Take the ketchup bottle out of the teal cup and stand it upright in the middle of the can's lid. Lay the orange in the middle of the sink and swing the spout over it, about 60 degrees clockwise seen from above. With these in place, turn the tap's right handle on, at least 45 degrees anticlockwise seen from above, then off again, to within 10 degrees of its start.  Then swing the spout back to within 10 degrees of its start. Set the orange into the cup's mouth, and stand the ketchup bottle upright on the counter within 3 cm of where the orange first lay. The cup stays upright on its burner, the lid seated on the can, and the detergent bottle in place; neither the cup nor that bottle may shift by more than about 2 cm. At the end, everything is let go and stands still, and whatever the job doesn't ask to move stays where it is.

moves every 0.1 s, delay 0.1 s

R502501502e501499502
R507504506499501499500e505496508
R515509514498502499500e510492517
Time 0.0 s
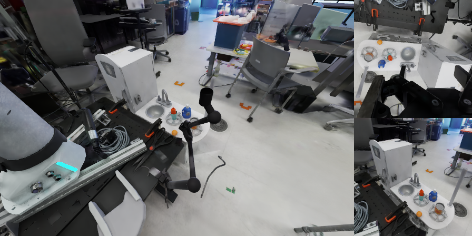C547 R453510373479596520413472540087e387447270

R526517524497504498500e517487530
R537525534495506496500e526483543
R546533543494507496500e534481557
R553542550492507495500e541482569
R559553556491507494500e548485580
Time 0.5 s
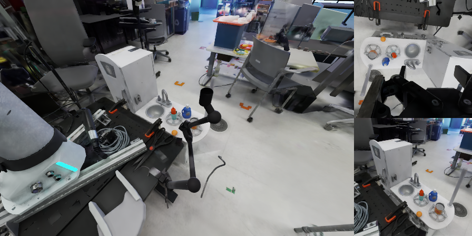C547 R460516379482596520414474544087e391445276

R563564559490507493500e553491588
R564575561489507493500e557500594
R563586562490507493500e560510598
R561597561490506493500e562521599
R558607558491505494500e563533598
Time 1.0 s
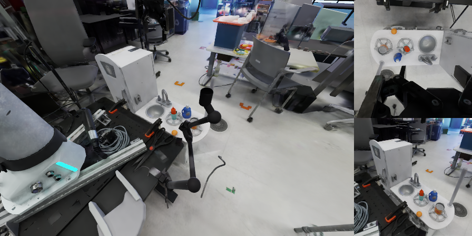C547 R480543400491599511417486554087e410443306

R552615553492505494500e562544595
R545621549493504494500e559555589
R536625544494504495500e554563582
R527626538496503495500e549570574
R520625531497503496500e544574565
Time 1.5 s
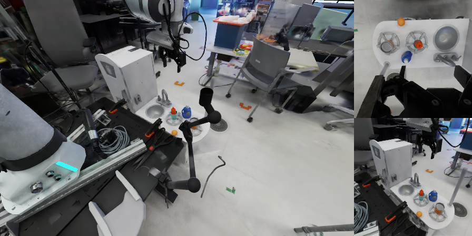C547 R494586415496600503419495559087e430457337

R514620524498502496500e539576555
R508612518499502497500e533575546
R504601513500502498500e528571536
R502588509e523564528
R501573507e519556520
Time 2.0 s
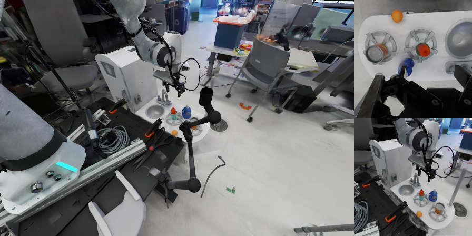C547 R494626419499600499420499560087e441480355

R501556507e515544513
R503536508e511531507
R505518508e508518503
R506506508
R507500508
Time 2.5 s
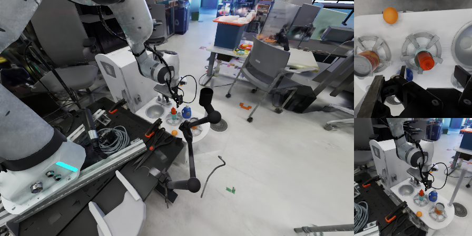C547 R492648419499600499420500560087e445495361

R506499507
R505499505
R504500504
R503501503
R502501502
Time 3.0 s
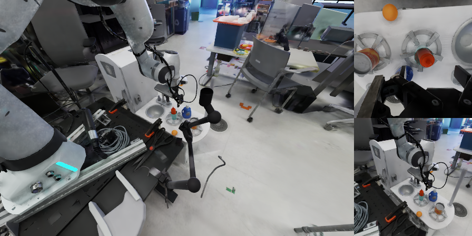C547 R493648420499600500420500561087e446496361

R501501502
hold
hold
hold
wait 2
R500511499499501500475
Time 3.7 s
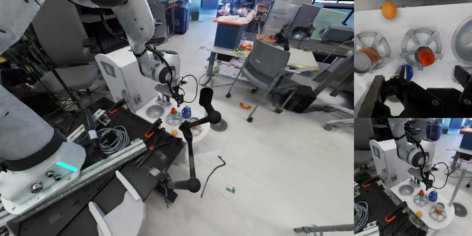C547 R494648421500600500421499561087e447496361

R501521498499500500475
R501522498499500500478
R502524499500500499489
R502523500
R503520501
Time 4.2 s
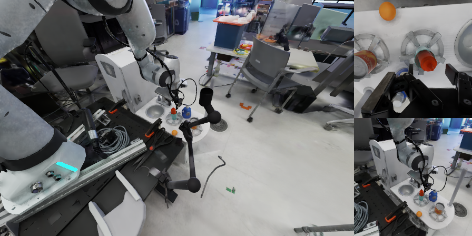C547 R493654420499600500421500561062e447501362

R503515501
R503512501
R503510501
R503510501
R502510501
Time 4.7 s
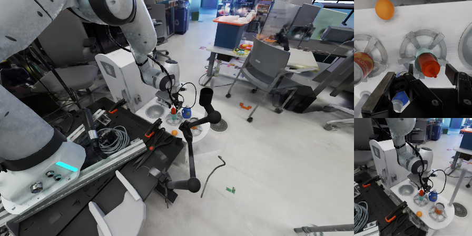C547 R493659420500600500421500561062e448505363

R502511500
R502509500
R502506500
R502503501
R502500501
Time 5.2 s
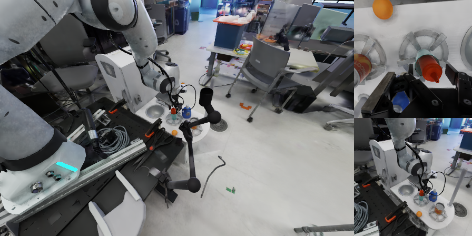C547 R493663420500600500421500561062e448508364

R502499500
hold
hold
hold
hold
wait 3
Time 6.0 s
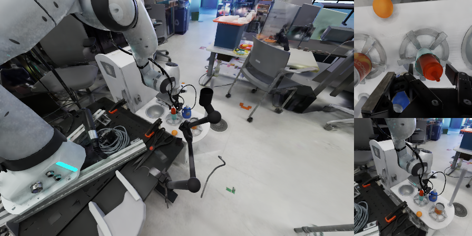C547 R494663420500600500421500561062e448509364

hold
hold
R499500500499500501460
R499500500499500501460
R499500500499500501460
R499500500499500501460
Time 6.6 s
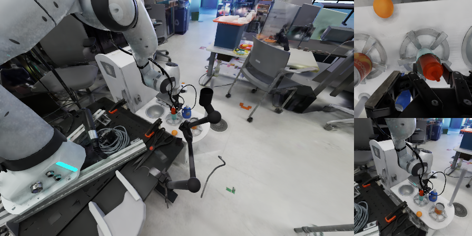C547 R494663420500600500421500561043e448509364

R499500500499500501462
R499500500500500500466
R500501500500500500466
R500501500500500500466
R498492498
R497484496
R496474495
R495465494
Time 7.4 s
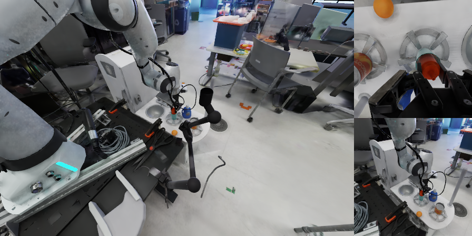C547 R494662420500600500421500561034e448508363

R494455493
R493450491
R493445491
R492442490
R505445485499501500490
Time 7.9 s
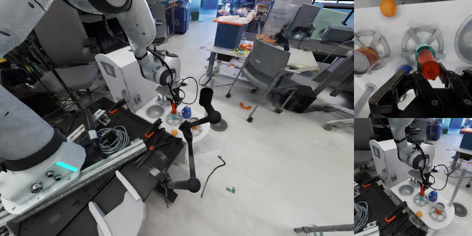C547 R495652421500600501421500562033e447499362

R517450479499502500490
R529465472499504500490
R535478469499505500490
R537489468499505500490
R524494477
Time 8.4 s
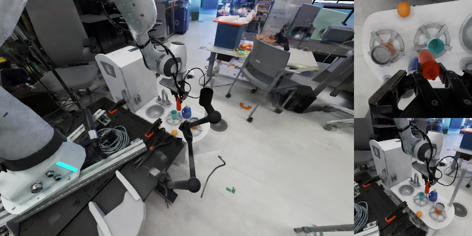C547 R505637416502600499425502566034e448489357

R525496480500502501490
R528496482501502500490
R535496480501503500490
R540499477501504500490
R542502476501504500490
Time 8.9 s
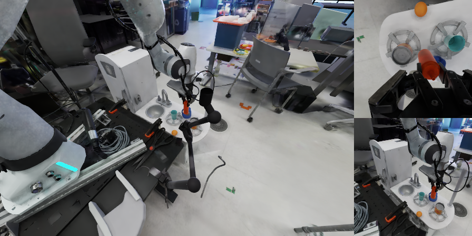C547 R516635406502600498430503571034e452489353

R539505479501503500490
R530515485
R520522492
R513526497501500501490
R508521502
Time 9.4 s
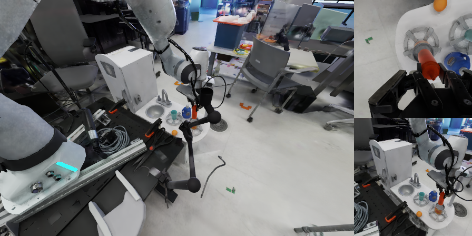C547 R528637398503600497433504574034e457492349

R505518504
R504515505
R503513505
R503511504
R503510504
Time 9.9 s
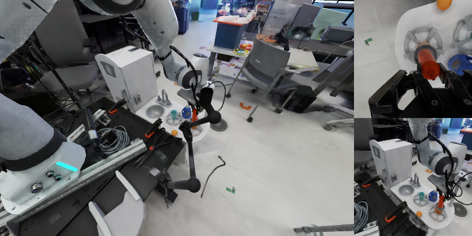C547 R529645397502600496433505574034e459499351

R503510504503499500490
R503510504503499500490
R503511504503499500490
R503508504503499500490
R504506505503499500490
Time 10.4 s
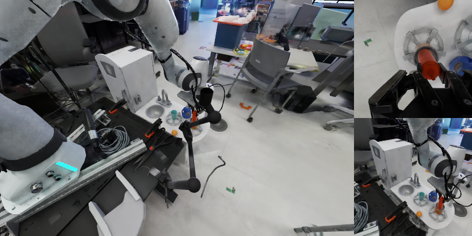C547 R529648397502600496433505574034e460501351

R504503505504499500490
R504501505504499500490
R503501504504499500490
R502501505504499500490
R502501505503499500490
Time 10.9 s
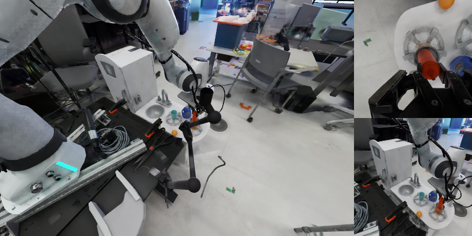C547 R530649397502600496433504574034e460502351

R501501504
R500501502
hold
hold
hold
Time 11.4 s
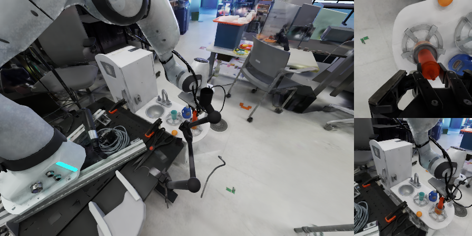C547 R530649399502600499433502574034e461503351

hold
R500500500500500500528
R500500500500500500528
R500500500500500500528
R500499499500500500520
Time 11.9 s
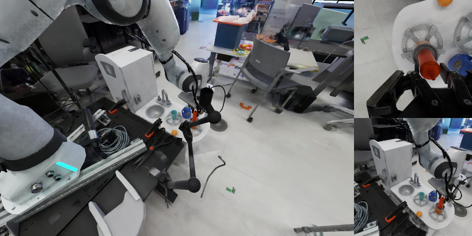C547 R530649399502600499432502574041e461503351

R500488499500500500511
R500476499
R485466495499503501500
R470458489497506503500
R453465482495509505500
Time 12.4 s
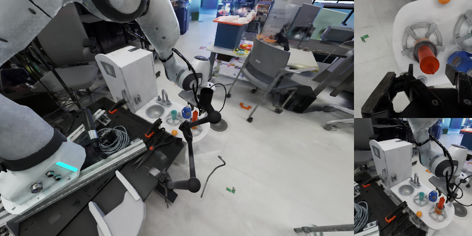C547 R531647399503600500433502574062e460501350

R443474478493511506500
R440482475492512506500
R441491473491513506500
R444497471491514506500
R448500472491513505500
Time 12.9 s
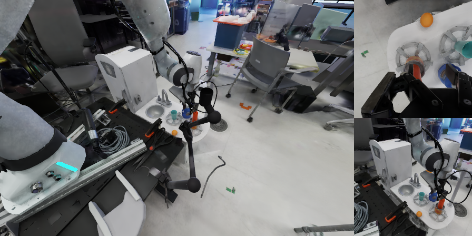C547 R514642396496600496441501581062e455491351

R458511475491513505500
R466520478491513505500
R474526481492513505500
R482532484492512504500
R488534488493511504500
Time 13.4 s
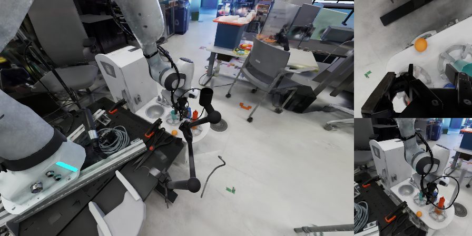C547 R501649390488599490452503588062e453491353

R493531493493509503500
R497527497494508502500
R498522498495507502500
R499514499495506502500
R499510498496504501500
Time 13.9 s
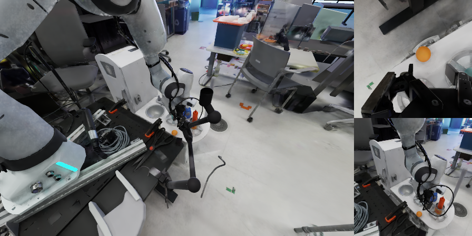C547 R498659387484598488458504591062e455499356

R499508498496504501500
R498507497496503501500
R498508496496503501500
R497508496497503501500
R497508496497503501500
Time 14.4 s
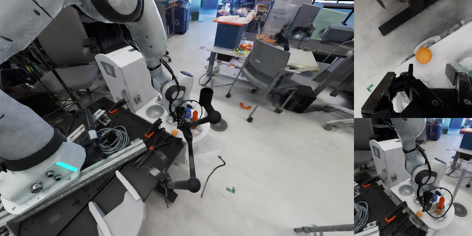C547 R498664387484598487459505591062e455503356

R498506497497503500500
R499503498497503500500
R500501499497503500500
R500499499497503500500
R500499499497503500500
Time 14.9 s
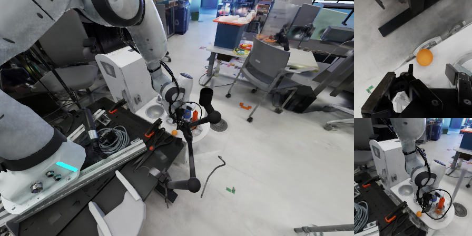C547 R497666386483598487459505591062e456505357

R499499498497503500500
R499499498497502500500
R499499498
R500499498
R500499498
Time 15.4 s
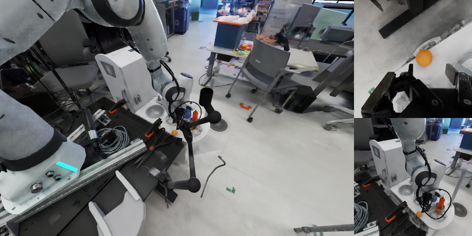C547 R497666387482597486462506592062e455505357

hold
hold
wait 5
R498512497
R497522495
R497523496
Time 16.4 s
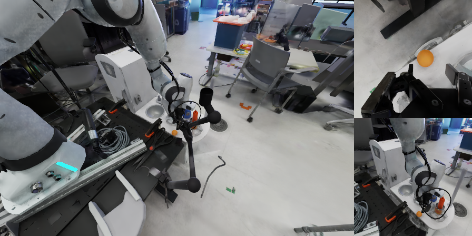C547 R497666386482597484462508592062e455506358

R498525498
R500524500
R502522502503500499500
R502519503503500498500
R502516504503500499500
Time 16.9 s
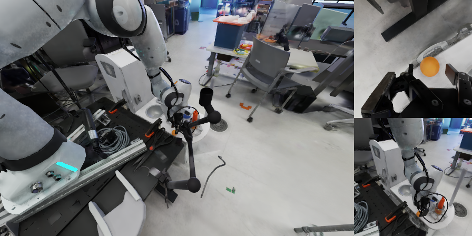C547 R495674383482597482461510592062e455512359

R502514505503500499500
R502513505503500499500
R502513505504500499500
R501513505504500499500
R501511505504500499500
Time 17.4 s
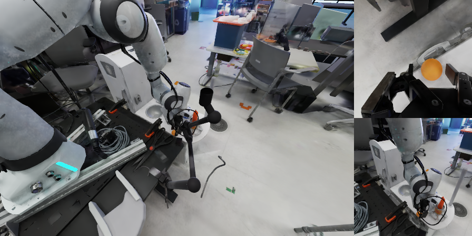C547 R494678382482597482461510592062e455516359

R502508506504500499500
R502506506504501499500
R503504506504501499500
R503503506503501499500
R502502506503501500500
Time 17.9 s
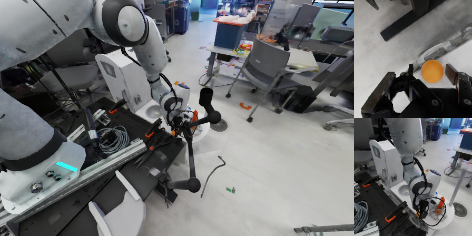C547 R494680382482597482461510591062e456517359

R502502506503501500500
R502502505503501500500
R501502503
hold
hold
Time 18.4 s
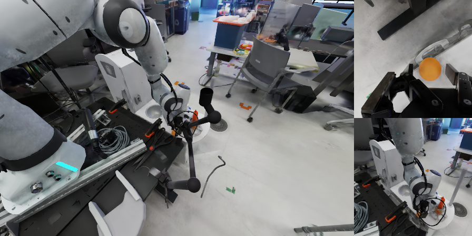C547 R495680383483597484462508592062e456518358

hold
hold
hold
hold
hold
R500500499500499500460
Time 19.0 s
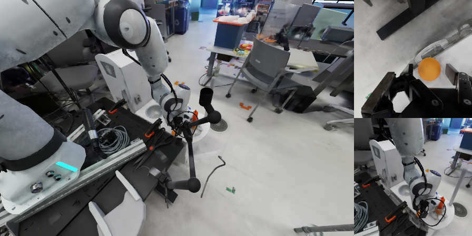C547 R495681384482597485462507592062e457518358

R500500499500499500460
R500500499500499500460
R500499499500500500460
R500500499500500500461
R500500498500500500464
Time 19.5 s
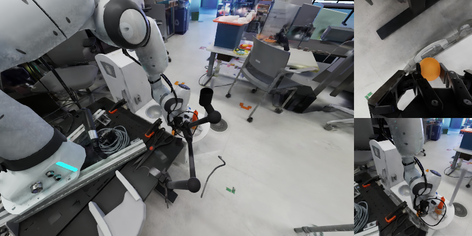C547 R495681384483597485461507592036e457518358

R499487497500500500464
R497474496500500500464
R497454505
R496435513
R489438525502497499490
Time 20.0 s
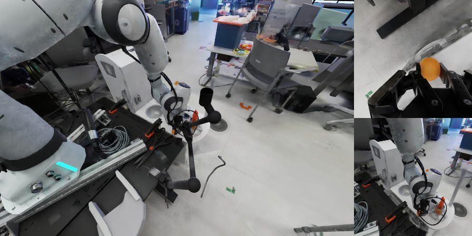C547 R496677385483598486461506592036e456514358

R477447531503495499490
R468461534504492499490
R472476521502494500490
R472486520503493499490
R473491522505493498490
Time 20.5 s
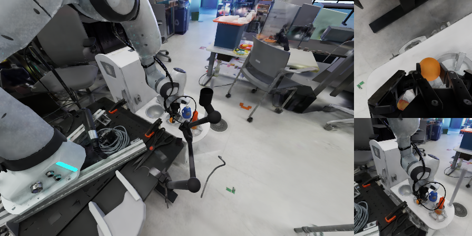C547 R491663398486599491456502590036e452503359

R470493528506491497490
R475493521504493498490
R473492522504493497490
R473492525505492497490
R469492529507491497490
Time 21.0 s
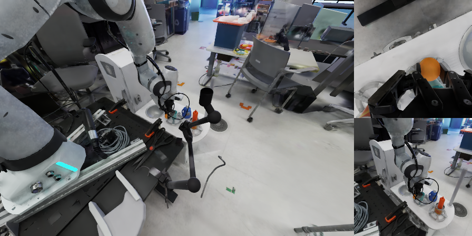C547 R482663409489599497448496585036e448502362

R475493521505493498490
R474494522505493498490
R474494524505492497490
R470495529506491496490
R476496521504493497490
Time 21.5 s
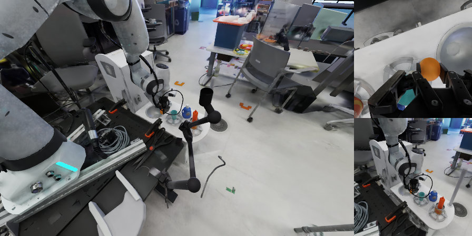C547 R474662419491600504441491580036e445502364

R475500523505493497490
R474504525506492497490
R472506530507491497490
R478506522505493497490
R481515523504495498490
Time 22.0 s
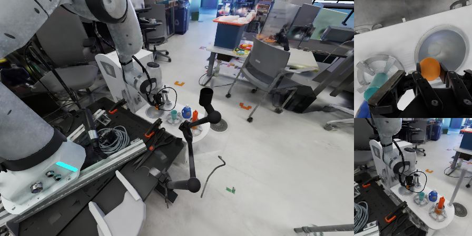C547 R463662430494599513432487572036e441504367

R483524525503495498490
R482532529503495498490
R486542527503497498490
R490548524502498498490
R494552520
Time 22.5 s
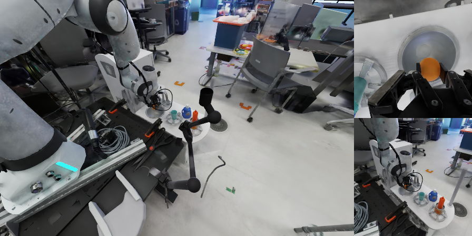C547 R456668437494599516428485568036e438511370

R499540516
R501537514
R502533513
R502530512
R502522510
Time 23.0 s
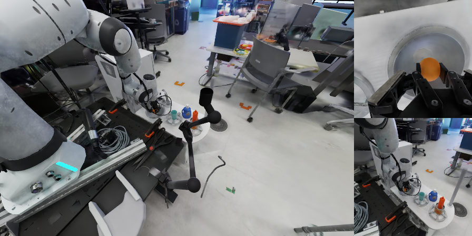C547 R454684441494598517428484568036e436527372

R501520508
R501517508
R500516507
R500513505
R499513504
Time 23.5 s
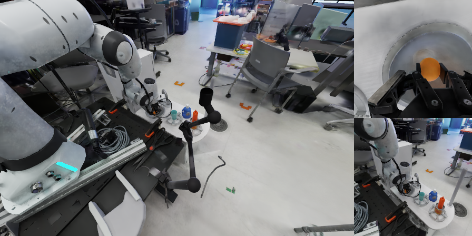C547 R454690443495598519428484568036e435535372

R499512504
R499512504
R499512504
R499511503
R499508503
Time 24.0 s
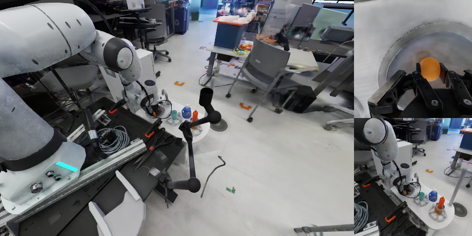C547 R454693444495598519428484567036e435539371

R499506502
R499504502
R499502501
R499502501
R499502501
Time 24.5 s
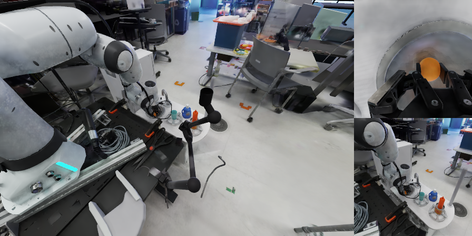C547 R454695444495598519428483567036e434541371

R499501501
hold
hold
hold
hold
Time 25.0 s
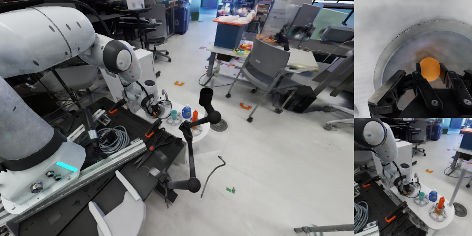C547 R454695444496599517428485567036e433541372

hold
hold
hold
hold
R500500500500500500514
R500500500500500500508
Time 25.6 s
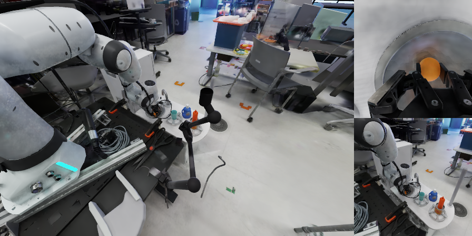C547 R454695444496599517428486568036e433541372

R500499500500500500508
hold
R500485498
R501471495
R502447491
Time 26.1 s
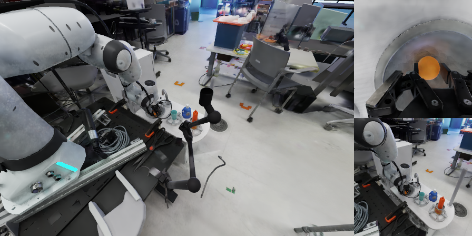C547 R454695445496599517428486568044e433540372

R502427485
R502421482500494500500
R500422480499488500500
R497431480499480499500
R494439481499475499500
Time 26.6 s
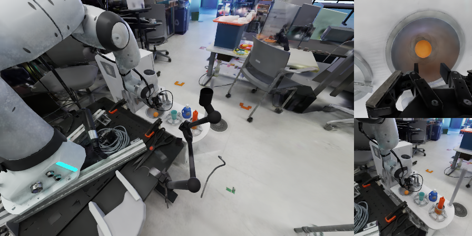C547 R457675445497598517424487564044e435522373

R492445482499471499500
R492448483499470499500
R493448485499470499500
R494448486499469499500
R495448489499469498500
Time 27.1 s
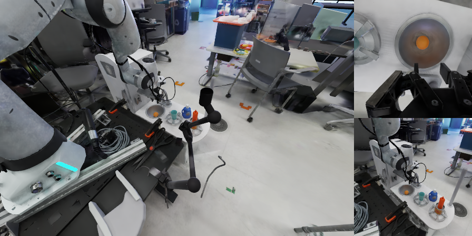C547 R458658444496599515407491536044e439505369

R496448491499469498500
R500451496500469498500
R504453500500469499500
R512460508500469499500
R519466516500469499500
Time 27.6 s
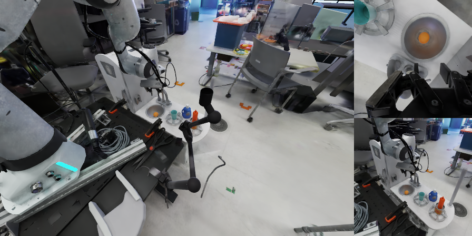C547 R460644445495599513400495505044e441495364

R525477525500469499500
R528486532501469499500
R519494527502477500500
R518504529502478501500
R518511531502476501500
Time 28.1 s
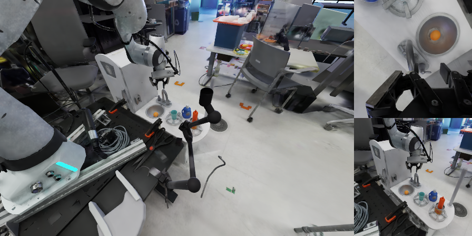C547 R470634452495599509405498469044e446495361

R515523528502481501500
R511533525503487502500
R505537518503492502500
R500537513502494502500
R496525510502500502500
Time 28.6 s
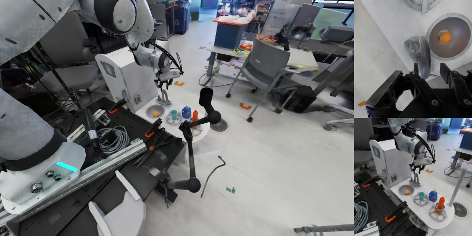C547 R476643457494600508411498455044e448507363

R493512510502505502500
R489502509502512502500
R487497508501518503500
R485496507501521503500
R484496506501523503500
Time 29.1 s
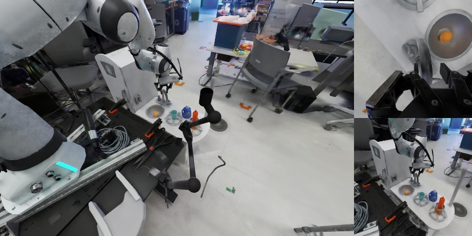C547 R474649458493600507406496466044e448512365

R484495505501524503500
R483494504501525503500
R483493503501525503500
R483492502501525502500
R483491501500525502500
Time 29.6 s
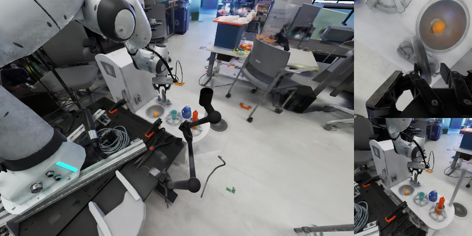C547 R471650459493599508401493493044e445512367

R482491501500525503500
R483491502500524503500
R484491503501523503500
R487491502501518502500
R488492502501519502500
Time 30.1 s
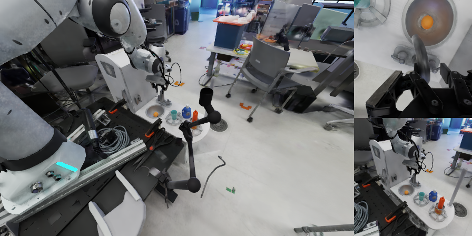C547 R466649460493599508404491525044e440511369

R488492503501521502500
R489492503501520502500
R489492503501518502500
R491492502501513502500
R493492501501508501500
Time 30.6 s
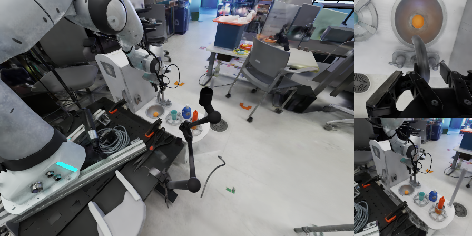C547 R464649461493599508412490547044e438510371

R494492500502504501500
R495492500502502501500
R495493500
R495493500
R495493499
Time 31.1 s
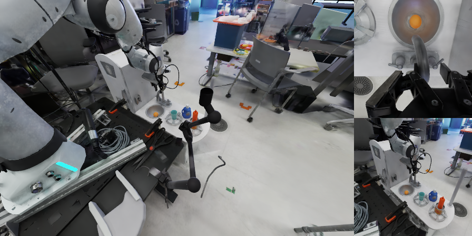C547 R464649462493599508415490551044e437510371

R495495499
R497497498
R499499498
hold
hold
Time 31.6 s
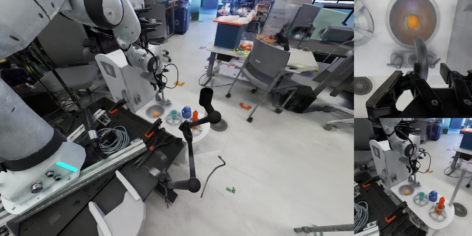C547 R462647462492599509415489552044e436508371

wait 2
R500501502
R500501502
R500501502
R500501502
R500501502
R503487500
R506473499
R511467496500506501500
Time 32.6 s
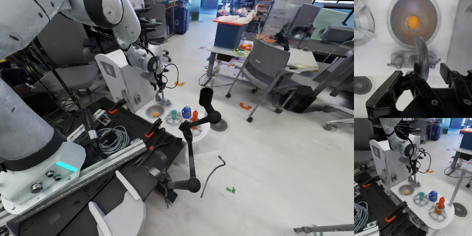C547 R463647461493599509415489551044e436507371

R515466491499512502500
R514476486498519504500
R512486483497524505500
R509494483497527506500
R508498485497528506500
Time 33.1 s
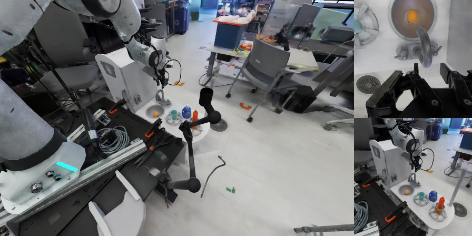C547 R469638462492599513425486564044e437501369

R508499487498529506500
R509498489498529506500
R509498490499530505500
R510498491499530505500
R510498491499530505500
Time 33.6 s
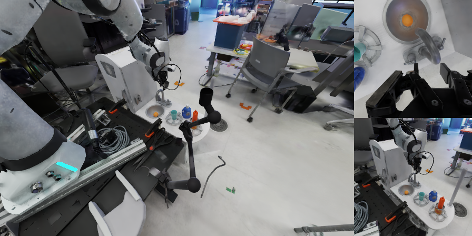C547 R473638459490598515452482586044e438500368

R510498492499529505500
R510498492499529505500
R509499492499530505500
R509500492499530505500
R509500492499530505500
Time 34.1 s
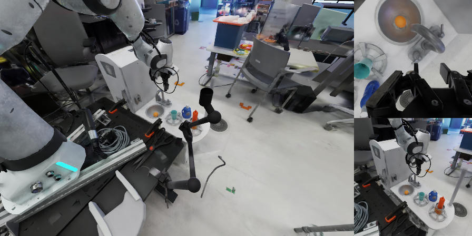C547 R478639457490598519485480597044e438500368

R508501493499529505500
R508503493499529504500
R507505494499529504500
R506507494499530504500
R507512495499530505500
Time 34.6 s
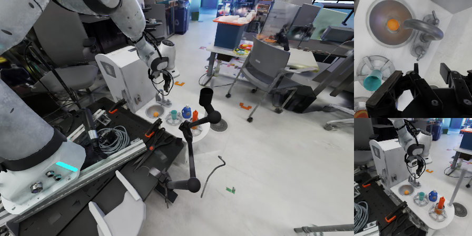C547 R482639455492597522517479596044e439500368

R508517496499529506500
R507527498500529507500
R507535501500529507500
R504542506501529507500
R502545509501528508500
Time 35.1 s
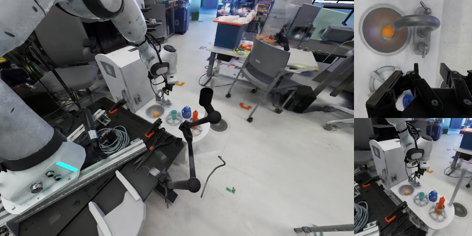C547 R485645452493597525553483583044e439504369

R500548514501523507500
R499550518502518505500
R498549522502512503500
R497548523502507502500
R497542523502505501500
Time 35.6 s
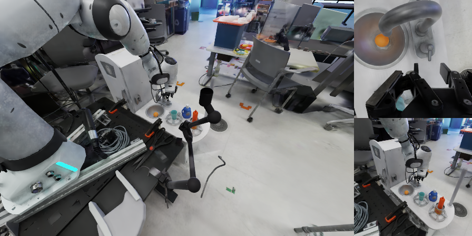C547 R485660453492596527571486569044e439518370

R498537522501504501500
R500526519501499500500
R502517517501494498500
R503510514501487497500
R504506513501481495500
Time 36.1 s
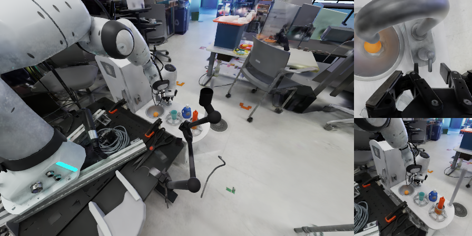C547 R485670458494596529570484569044e438530371

R503504512500477495500
R503504511500476495500
R503505510500475495500
R503506509501475495500
R502506509501475495500
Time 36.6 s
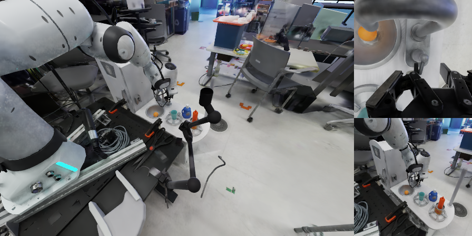C547 R486669462494596529547477585044e438534370

R501506509501475495500
R500505510501475495500
R499504510501475495500
R497504510501475495500
R497504510501475495500
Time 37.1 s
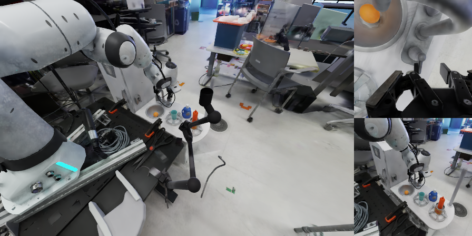C547 R487669465494596529517473595044e439537369

R496504509501475495500
R496505507501475495500
R496505505501478496500
R497505504501481496500
R498505502500488498500
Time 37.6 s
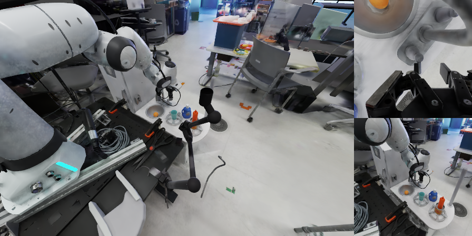C547 R485669467494596529487471595044e439539369

R499504501500493499500
R500504501500496500500
R500504501
R500504501
R501504500
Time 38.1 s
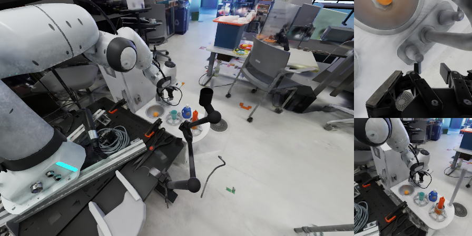C547 R485669468494596529479471593044e439539369

R501504500
R501503500
R500502500
hold
hold
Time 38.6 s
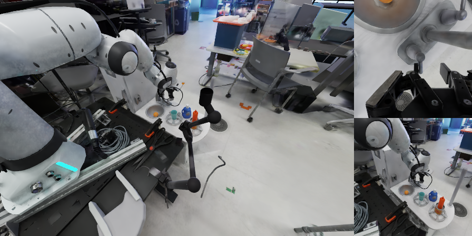C547 R485670468493595529478470593044e440541368

hold
hold
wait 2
R500501496499505502500
R502501493498509503500
R503502489498515504500
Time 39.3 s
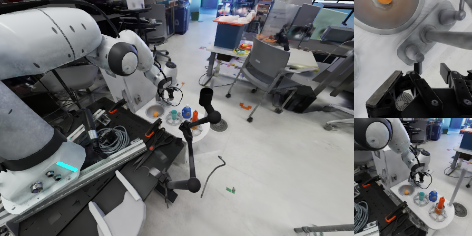C547 R485670468492595529480470593044e440541368

R504503486498519506500
R503503483498522507500
R503501483498524507500
R502499483498525506500
R501497483498526506500
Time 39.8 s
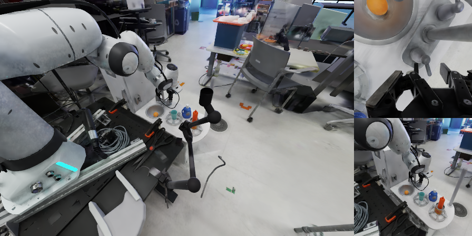C547 R485672464491596528504472596044e441541367

R499495483498526506500
R497494482497526506500
R496494482497525506500
R495493483497525505500
R496493485498519503500
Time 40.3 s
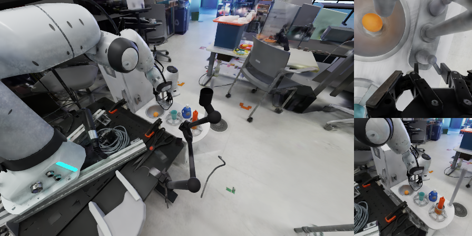C547 R485674461491595529535476590044e441538368

R494494485497517503500
R493494485497517503500
R494494485497517503500
R494493487497519503500
R495493488497522504500
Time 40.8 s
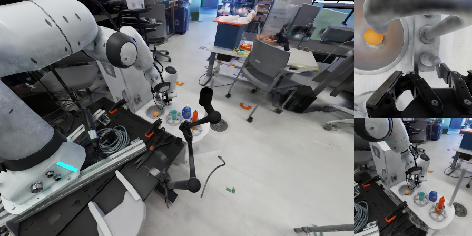C547 R483674459490595529554481582044e440536369

R496492489497522504500
R497492490497520503500
R499492490498514501500
R500493491499509500500
R501493491499505499500
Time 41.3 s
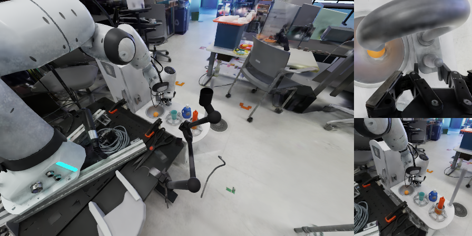C547 R481674458490595529571487569044e439534370

R502493491499504498500
R502493491499503498500
R502493491499503498500
R500494491
R498498491
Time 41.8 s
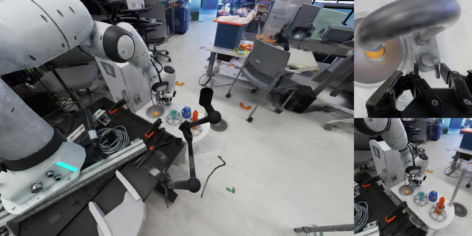C547 R482672458492595529573485567044e438532371

R497502491
R497504493
R499504496
R499503499
R500502501
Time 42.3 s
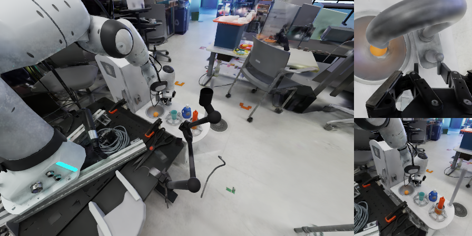C547 R481671455493596528574486566044e438529371

R500501502
R500501503
R500501503
R500501503
R500501503
R501501503
R501501502
R501501502
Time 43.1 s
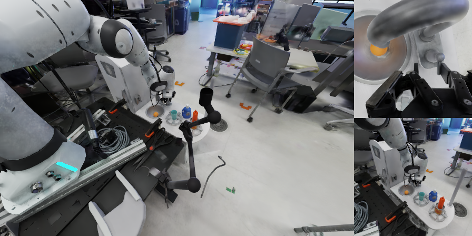C547 R481671455493596528573486567044e438530371

R501501502
R500501501
R500502501
R500502500
R500502500
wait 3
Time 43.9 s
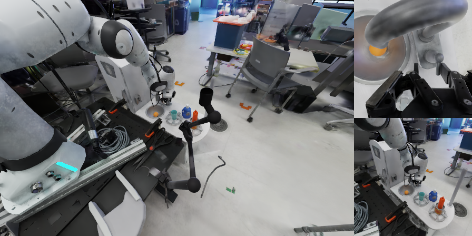C547 R481672456493596528573486567044e438530371

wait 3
R504488500
R508476499
R509458494500495499500
R509442487500490498500
R505437483498483496500
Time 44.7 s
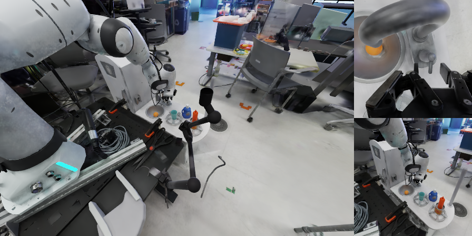C547 R484667457494595530572483568044e438527371

R501438481497478495500
R494442482495474494500
R490446481494473493500
R486456482494472493500
R484464483494472493500
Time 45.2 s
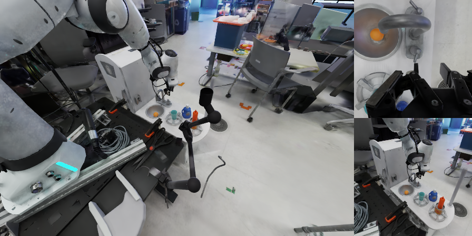C547 R486648458493596529549478584044e439511370

R483474485495471493500
R482481487496471493500
R482486488496471494500
R482488490496471494500
R483489491497471494500
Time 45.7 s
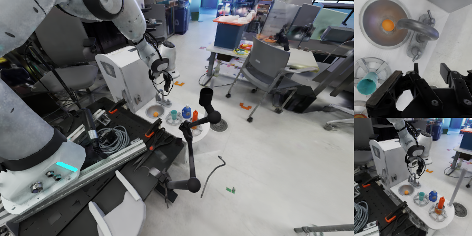C547 R483641458492597524519478596044e438503369

R483489492497470494500
R483490492497470494500
R483490493497471495500
R484490493497471495500
R484490493498471495500
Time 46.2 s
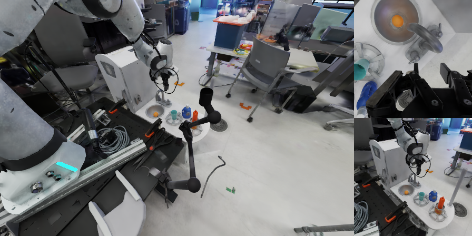C547 R477640459490598519479479595044e438502369

R485491494498471494500
R485491494498471494500
R485491494498471494500
R486491494498470495500
R486491495497470495500
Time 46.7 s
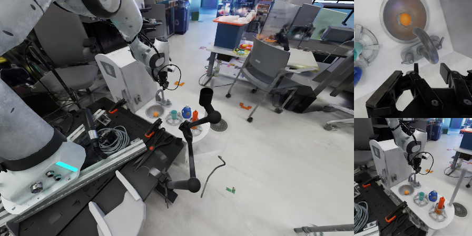C547 R472639460490598516445482582044e437501369

R486492495497471495500
R488494496498471494500
R489496498498472494500
R490508498499479495500
R491519498499487497500
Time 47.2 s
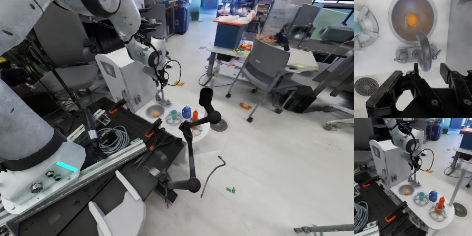C547 R467638461491599511420486558044e437502369

R494527498499493498500
R498532499499496498500
R503525500500493497500
R506515501501489496500
R510506502502483495500
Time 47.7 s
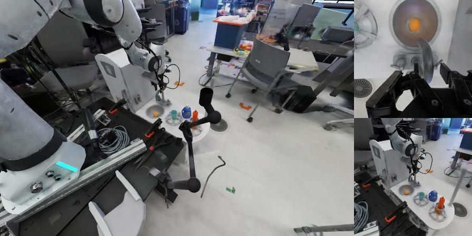C547 R464647459490599509415487551044e437506370

R513501501503479495500
R514499500504476496500
R514500499503475496500
R513501500503474496500
R513501501503474496500
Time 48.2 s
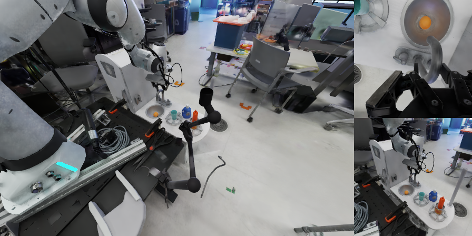C547 R468647459491599509404489527044e440508369

R511501502503474496500
R511501502502474496500
R512501502502473496500
R512501503502473496500
R511501504502474496500
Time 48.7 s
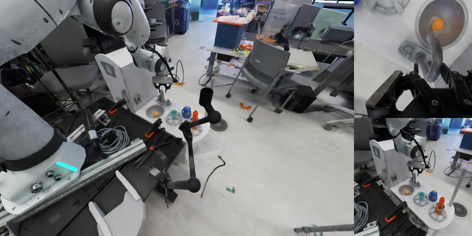C547 R472647459492599510400492495044e444510367

R511502505502475497500
R508502505501481497500
R507502505501480497500
R507502506502478497500
R506501506502479497500
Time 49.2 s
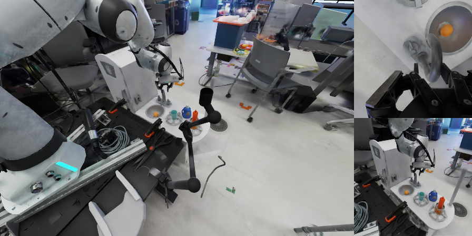C547 R476647460491599509405495468044e447513365

R506501506502481497500
R504501505501487497500
R502501504500492497500
R500501503500495498500
R500501502500496498500
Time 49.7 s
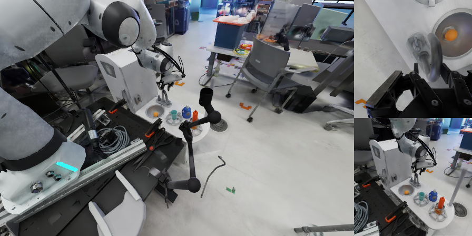C547 R477647461491599510412497453044e448515365

R500501502500497498500
R500501501500498498500
hold
hold
hold
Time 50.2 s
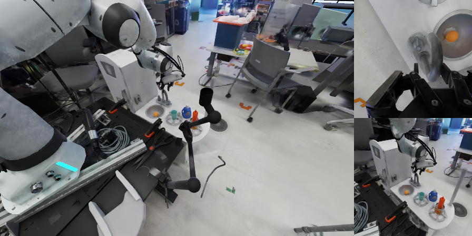C547 R477648462492599509414498450044e448515365

hold
hold
hold
hold
R496486498500500500510
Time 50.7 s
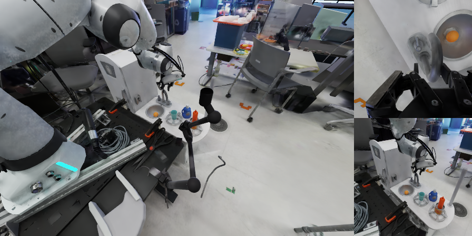C547 R477648462492599509413498450044e448515365

R492472496500500500510
R486463488500505500507
R479459478499511501500
R475467470498518502500
R473477464498522502500
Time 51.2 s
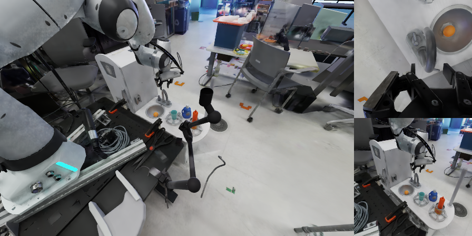C547 R475642463492599511411498454054e448510364

R473486461498526503500
R475491459498528503500
R477493460498529502500
R478494461498529501500
R479497464498529501500
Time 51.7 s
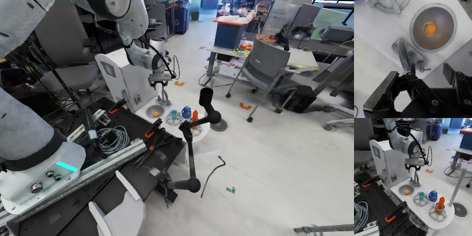C547 R466639454491599511402493482054e446498362

R480500465498529501500
R482511467499529501500
R485521469500530501500
R490531475500530501500
R495538481500530501500
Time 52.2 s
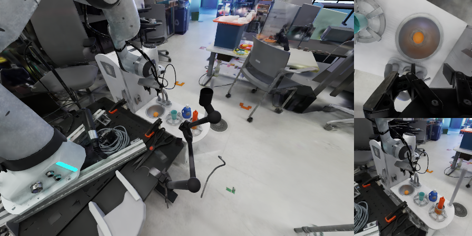C547 R457644446492599513402490517054e441494364

R499544487500530501500
R502548491500530501500
R505550495501529501500
R507551499501529501500
R508551503501523500500
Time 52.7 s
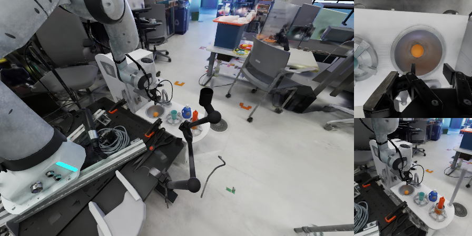C547 R453661440492599515417485554054e439505369

R508552506501516498500
R509544508501510497500
R509544510501506497500
R509542511501504497500
R510538510501503497500
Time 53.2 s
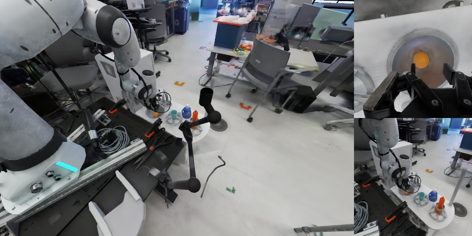C547 R452678441492598516427484566054e438521372

R510535508501502497500
R509530507500502497500
R508525507500501497500
R508519506499501497500
R507515504
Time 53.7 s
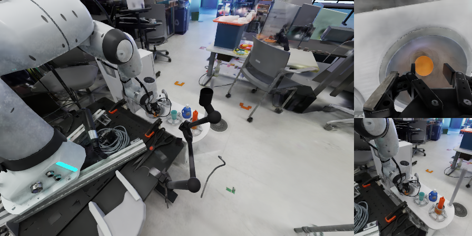C547 R452688443493598517428483567054e436533372

R507512503
R507511502
R507511501
R507511501
R507511501
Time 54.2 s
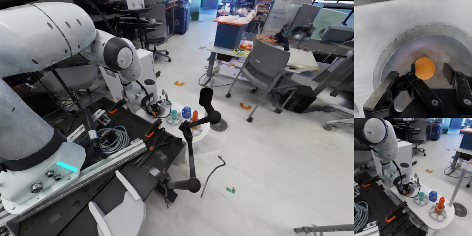C547 R452693444494598518428483567054e435539371

R507508500
R506505500
R506503499
R506501499
R506500498
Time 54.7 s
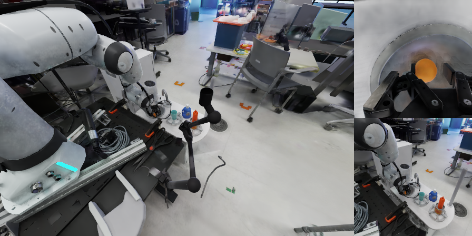C547 R452695445494598518428483567054e434542371

R506500498
R504500498
R502500499
hold
hold
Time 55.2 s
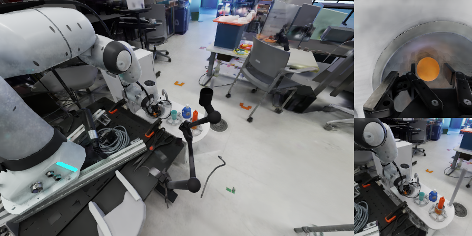C547 R454696445496599517428485568054e433542371

hold
hold
hold
hold
hold
R500499500501500500460
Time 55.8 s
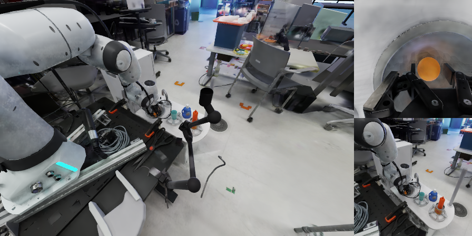C547 R454696444496599516428486568054e432542372

R500499500501500500460
R500499500501500500460
R500499500501500500460
R500499499501500500464
R500500499501500500464
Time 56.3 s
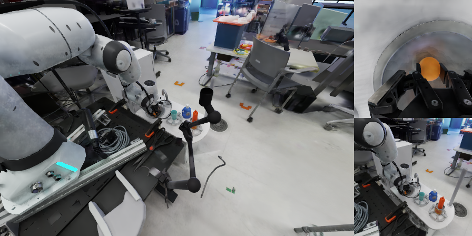C547 R454696444496599516428486568036e432541372

R499487493501500500464
R497474486
R497452481
R497433479
R497419478497498501490
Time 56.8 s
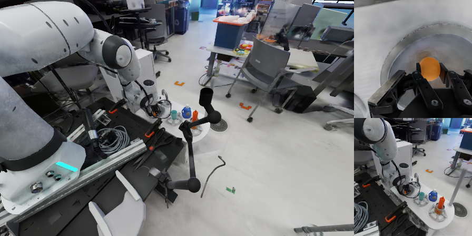C547 R454693443497598518428486568036e433538372

R497411477495497501490
R495431479495497501490
R499434475493496501490
R505435472492496500490
R522438469492495499490
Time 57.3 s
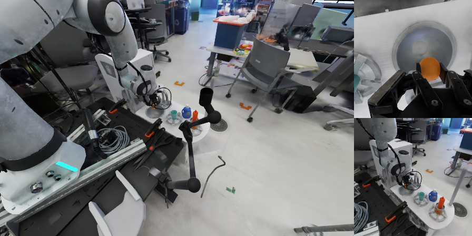C547 R455667440497599516427487567036e435511372

R535438468491495499490
R541453469492495499490
R544467470493496499490
R543480472493495499490
R543490474493495499490
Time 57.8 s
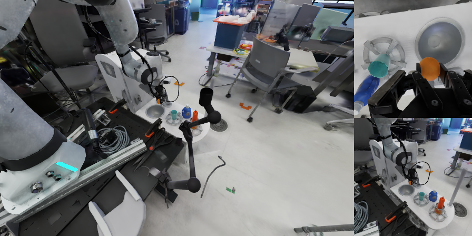C547 R470650432498600509425493566036e437495367

R543494476494495499490
R544496480494495499490
R532496487496495499490
R532502489496495499490
R533508489496496499490
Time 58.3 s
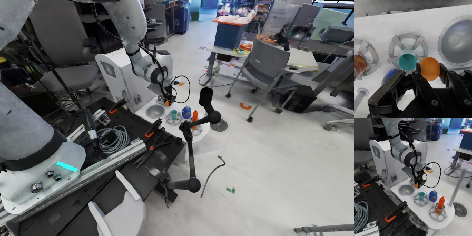C547 R483648424499600504423497564036e442494363

R530511490496496499490
R525521494496496499490
R517526497497497499490
R511529501498497499490
R508523502498497499490
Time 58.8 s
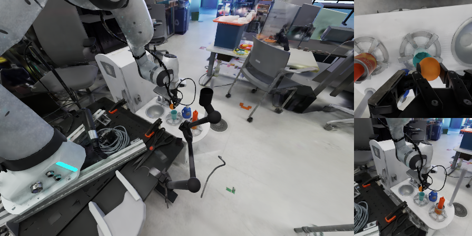C547 R492652419499600501422498563036e446498362

R508520504499497499490
R509517504499497499490
R509515504499497499490
R508512504499497499490
R507512504
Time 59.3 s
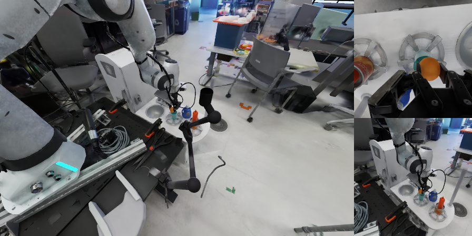C547 R492658419499600500422499563036e447503363

R507512504
R507512503
R506513503
R506510503
R506508503
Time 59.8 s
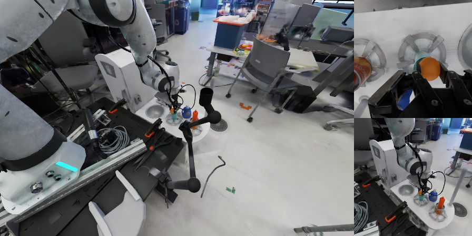C547 R492662419498600500422499563036e448506364

R507505503
R507504503
R507503503
R506503503
R505503502
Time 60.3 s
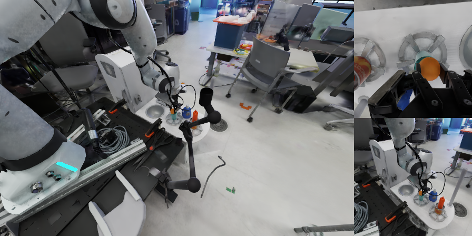C547 R493663420499600500421499562036e448508364

R503502501
hold
hold
hold
R498499500
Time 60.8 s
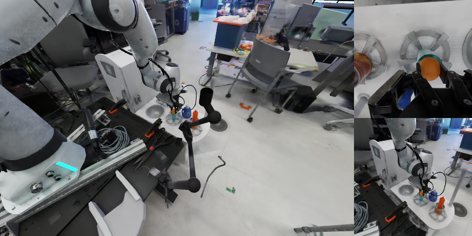C547 R494663420500600500420500560036e448509364

R498499500
R498499500
hold
hold
hold
hold
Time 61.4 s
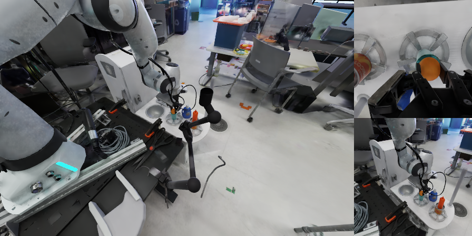C547 R494663420499600500420500561036e448509364

hold
R500499499500500500526
R500499499500500500526
R499499499500500500526
R499499499500500500518
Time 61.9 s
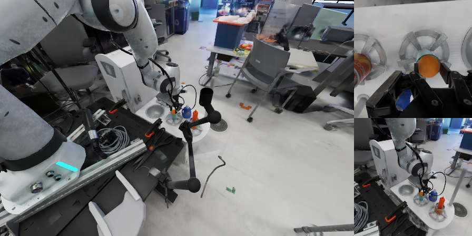C547 R494663420499600500421500561049e448509364

R499484499500500500508
R500470499
R501447498
R501429495
R513424485498503501500
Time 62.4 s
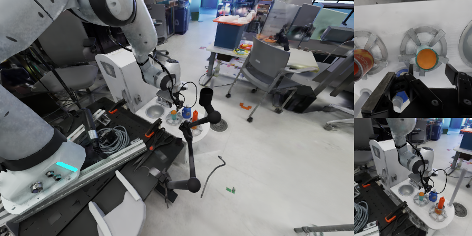C547 R495657422500600501421500561061e448504362

R525426474497505502500
R535447466496508503500
R538467464496509504500
R538484466496509504500
R527494477498506503500
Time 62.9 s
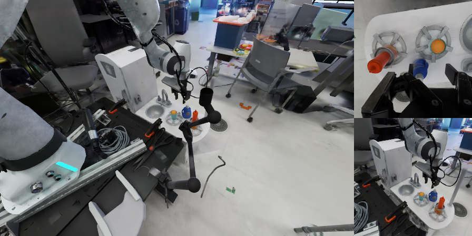C547 R505635416498600498425500566061e449489356

R528497484498506503500
R531497487498506503500
R538497486498507503500
R533500491499506503500
R534505490499507503500
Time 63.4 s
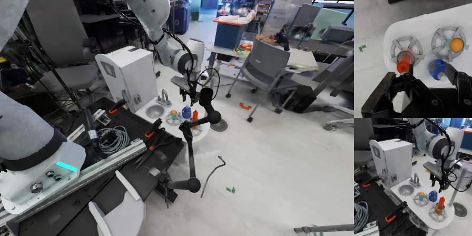C547 R518631404493600493432501574061e454489351

R535510489499508504500
R533512492499508503500
R525523496500506503500
R515532501501503502500
R506532506
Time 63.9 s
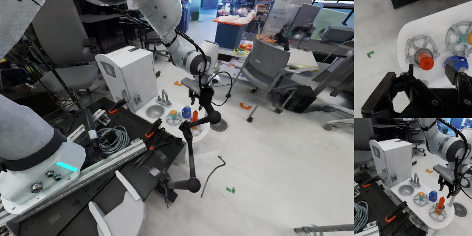C547 R530633396490599490438502579061e459495349

R501531509
R501527510
R502524511503501500500
R502520511504501499500
R502518511504501499500
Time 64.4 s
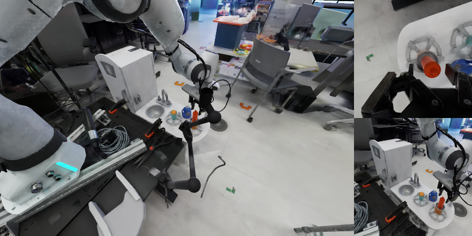C547 R529641395488599488439502579061e461501349

R503517511504501499500
R503516512504501499500
R503516512504501499500
R503516511504501499500
R503514511504501499500
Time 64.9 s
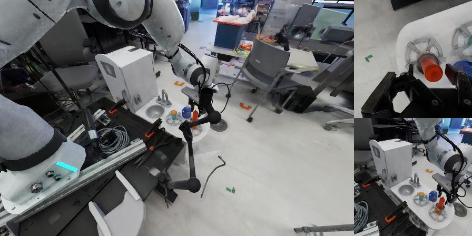C547 R529646395488599488439502579061e462504350

R503512511504501499500
R503509512504501499500
R504507512504501499500
R504506512504501499500
R503506511504501499500
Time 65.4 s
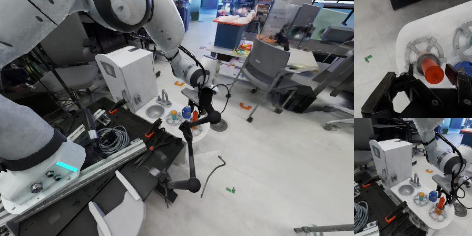C547 R529647395488599488439502579061e462506350

R502506509503500499500
R501505506
R500503504
R500501502
hold
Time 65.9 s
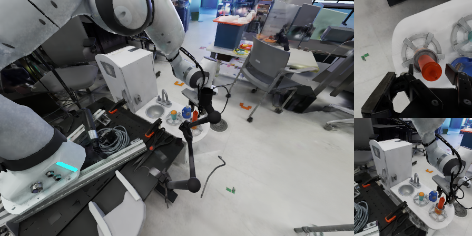C547 R529649398488599492440500580061e462508351

hold
R501498498
R501499498
R500499498
hold
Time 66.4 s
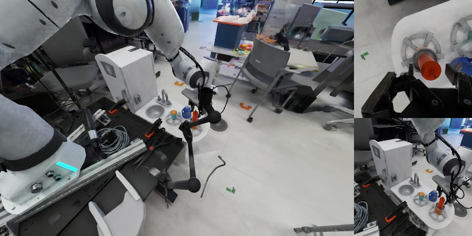C547 R530649398489599492439500579061e462508351

hold
hold
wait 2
R499499499500500500460
R499500499500500500460
R499499499500500500460
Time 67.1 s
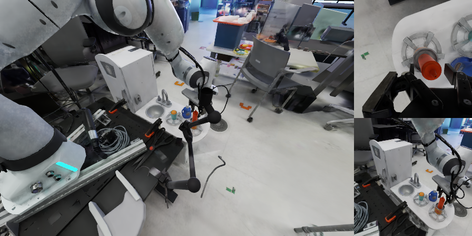C547 R530649398489599491439500579053e462508351

R499499499500500500460
R499499499500500500463
R499500499500500500467
R496489497500500500467
R494478495500500500467
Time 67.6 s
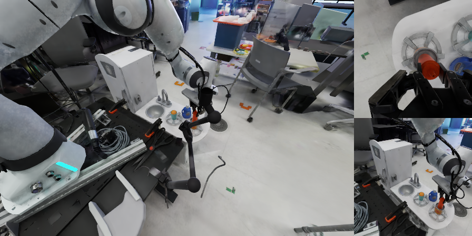C547 R530649398489599491439500579033e462507351

R491467495
R490459496
R476465493
R462475489
R459485487
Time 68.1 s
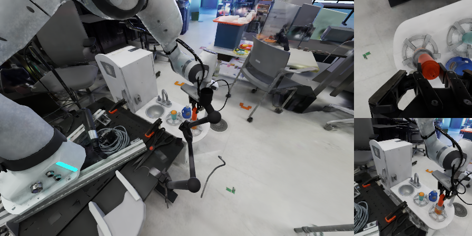C547 R527640397489599492439500579033e460499350

R454491484499501500490
R452493483
R450493482498502499490
R450498483498502498490
R451504484499502498490
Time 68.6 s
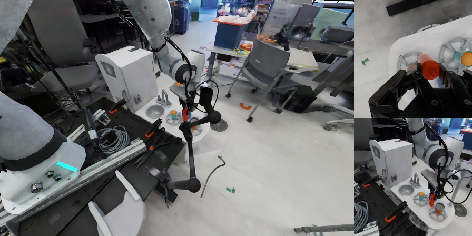C547 R511640392489599490438501578033e454490351

R453509485
R465521489
R477530493
R486537498
R493532502
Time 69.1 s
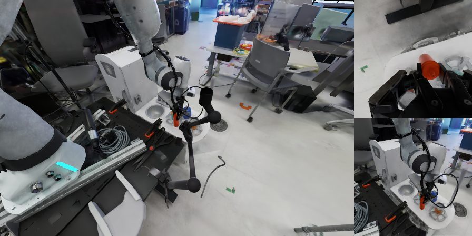C547 R498646387490599489438502578033e451487353

R497534505
R500533509
R503531512
R503527513
R503524512
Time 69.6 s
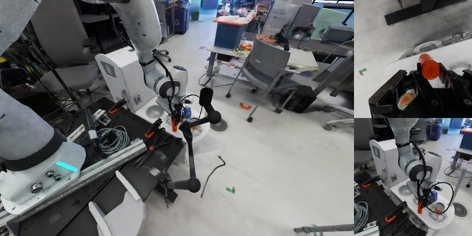C547 R496656385490599488437503578033e452494355

R503522512501503500490
R503520512501503500490
R503516512501503500490
R502515511502503500490
R501515511502503500490
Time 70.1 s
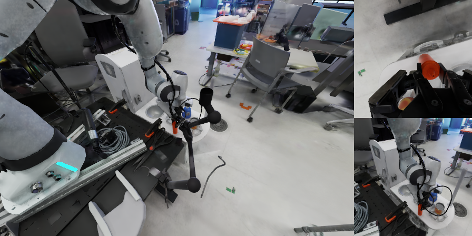C547 R496662385490599488438504578033e454499357

R501516511502502500490
R501516511
R501514511
R502511511502503500490
R502509511502503500490
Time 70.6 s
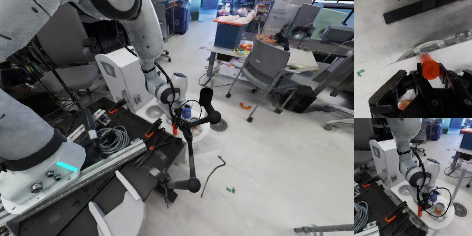C547 R496665385490599487438504578033e454502357

R502507510502503500490
R501506510502503500490
R501506510502503500490
R501506508
R501505505
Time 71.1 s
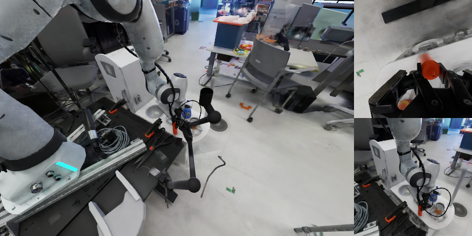C547 R496666387491599489439503579033e454503357

R501503502
hold
hold
hold
hold
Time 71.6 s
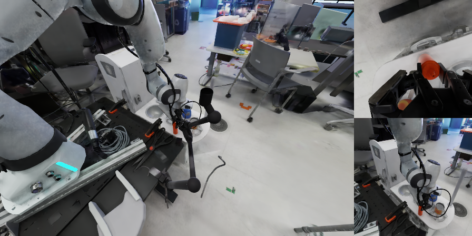C547 R496667388490599490440502580033e455504357

hold
R499500500499499500540
R500500499499499500540
R500499499499499500540
R500499499499499500533
R500487499499499500523
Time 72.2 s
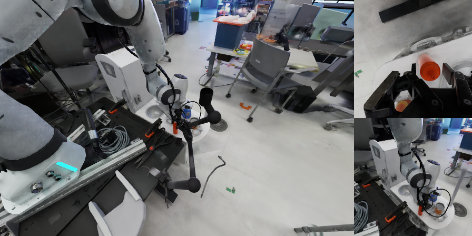C547 R496667388490599490440502580057e455504357

R500476499499500500513
R501462501
R500449502
R501438508
R501431514
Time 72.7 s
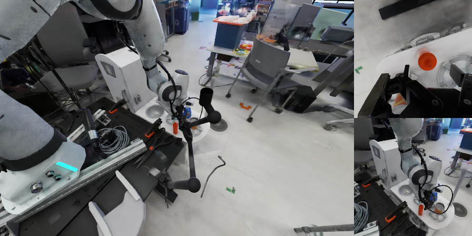C547 R499661391491599491440502580075e454500356

R503429520
R503429523
R502441518
R502453514
R500470504
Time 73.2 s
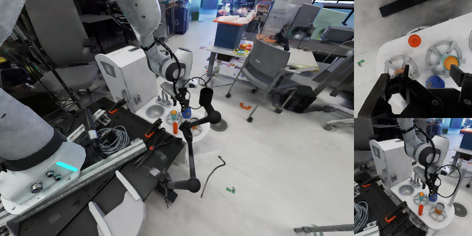C547 R502639402491599491440501580075e449488354

R498483498
R496491494
R496494494
R496494494
R496494496
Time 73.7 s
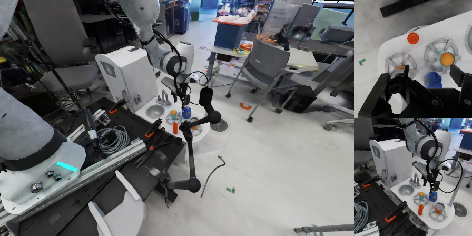C547 R503634403490599490440502580075e448485354

R497494498
R498495499
R498496498
R499498498
R499500498
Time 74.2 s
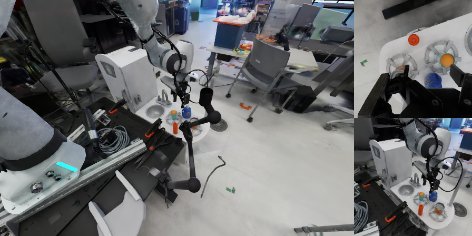C547 R502633402490599489440503580075e447484354

R499501498
hold
hold
hold
hold
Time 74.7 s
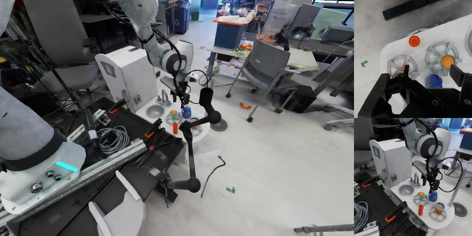C547 R502633402490599488440503580075e447484354

hold
hold
hold
hold
hold
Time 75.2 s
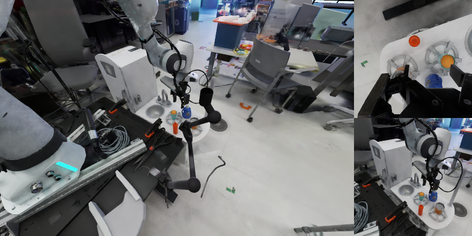C547 R502633402490599488440503580075e447484354

hold
hold
hold
hold
hold
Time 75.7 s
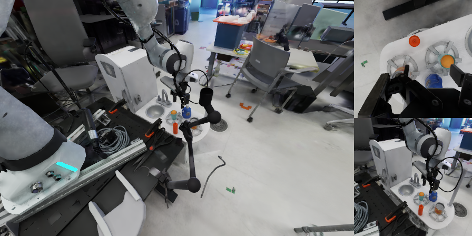C547 R502633402490599488440503580075e447484354

done
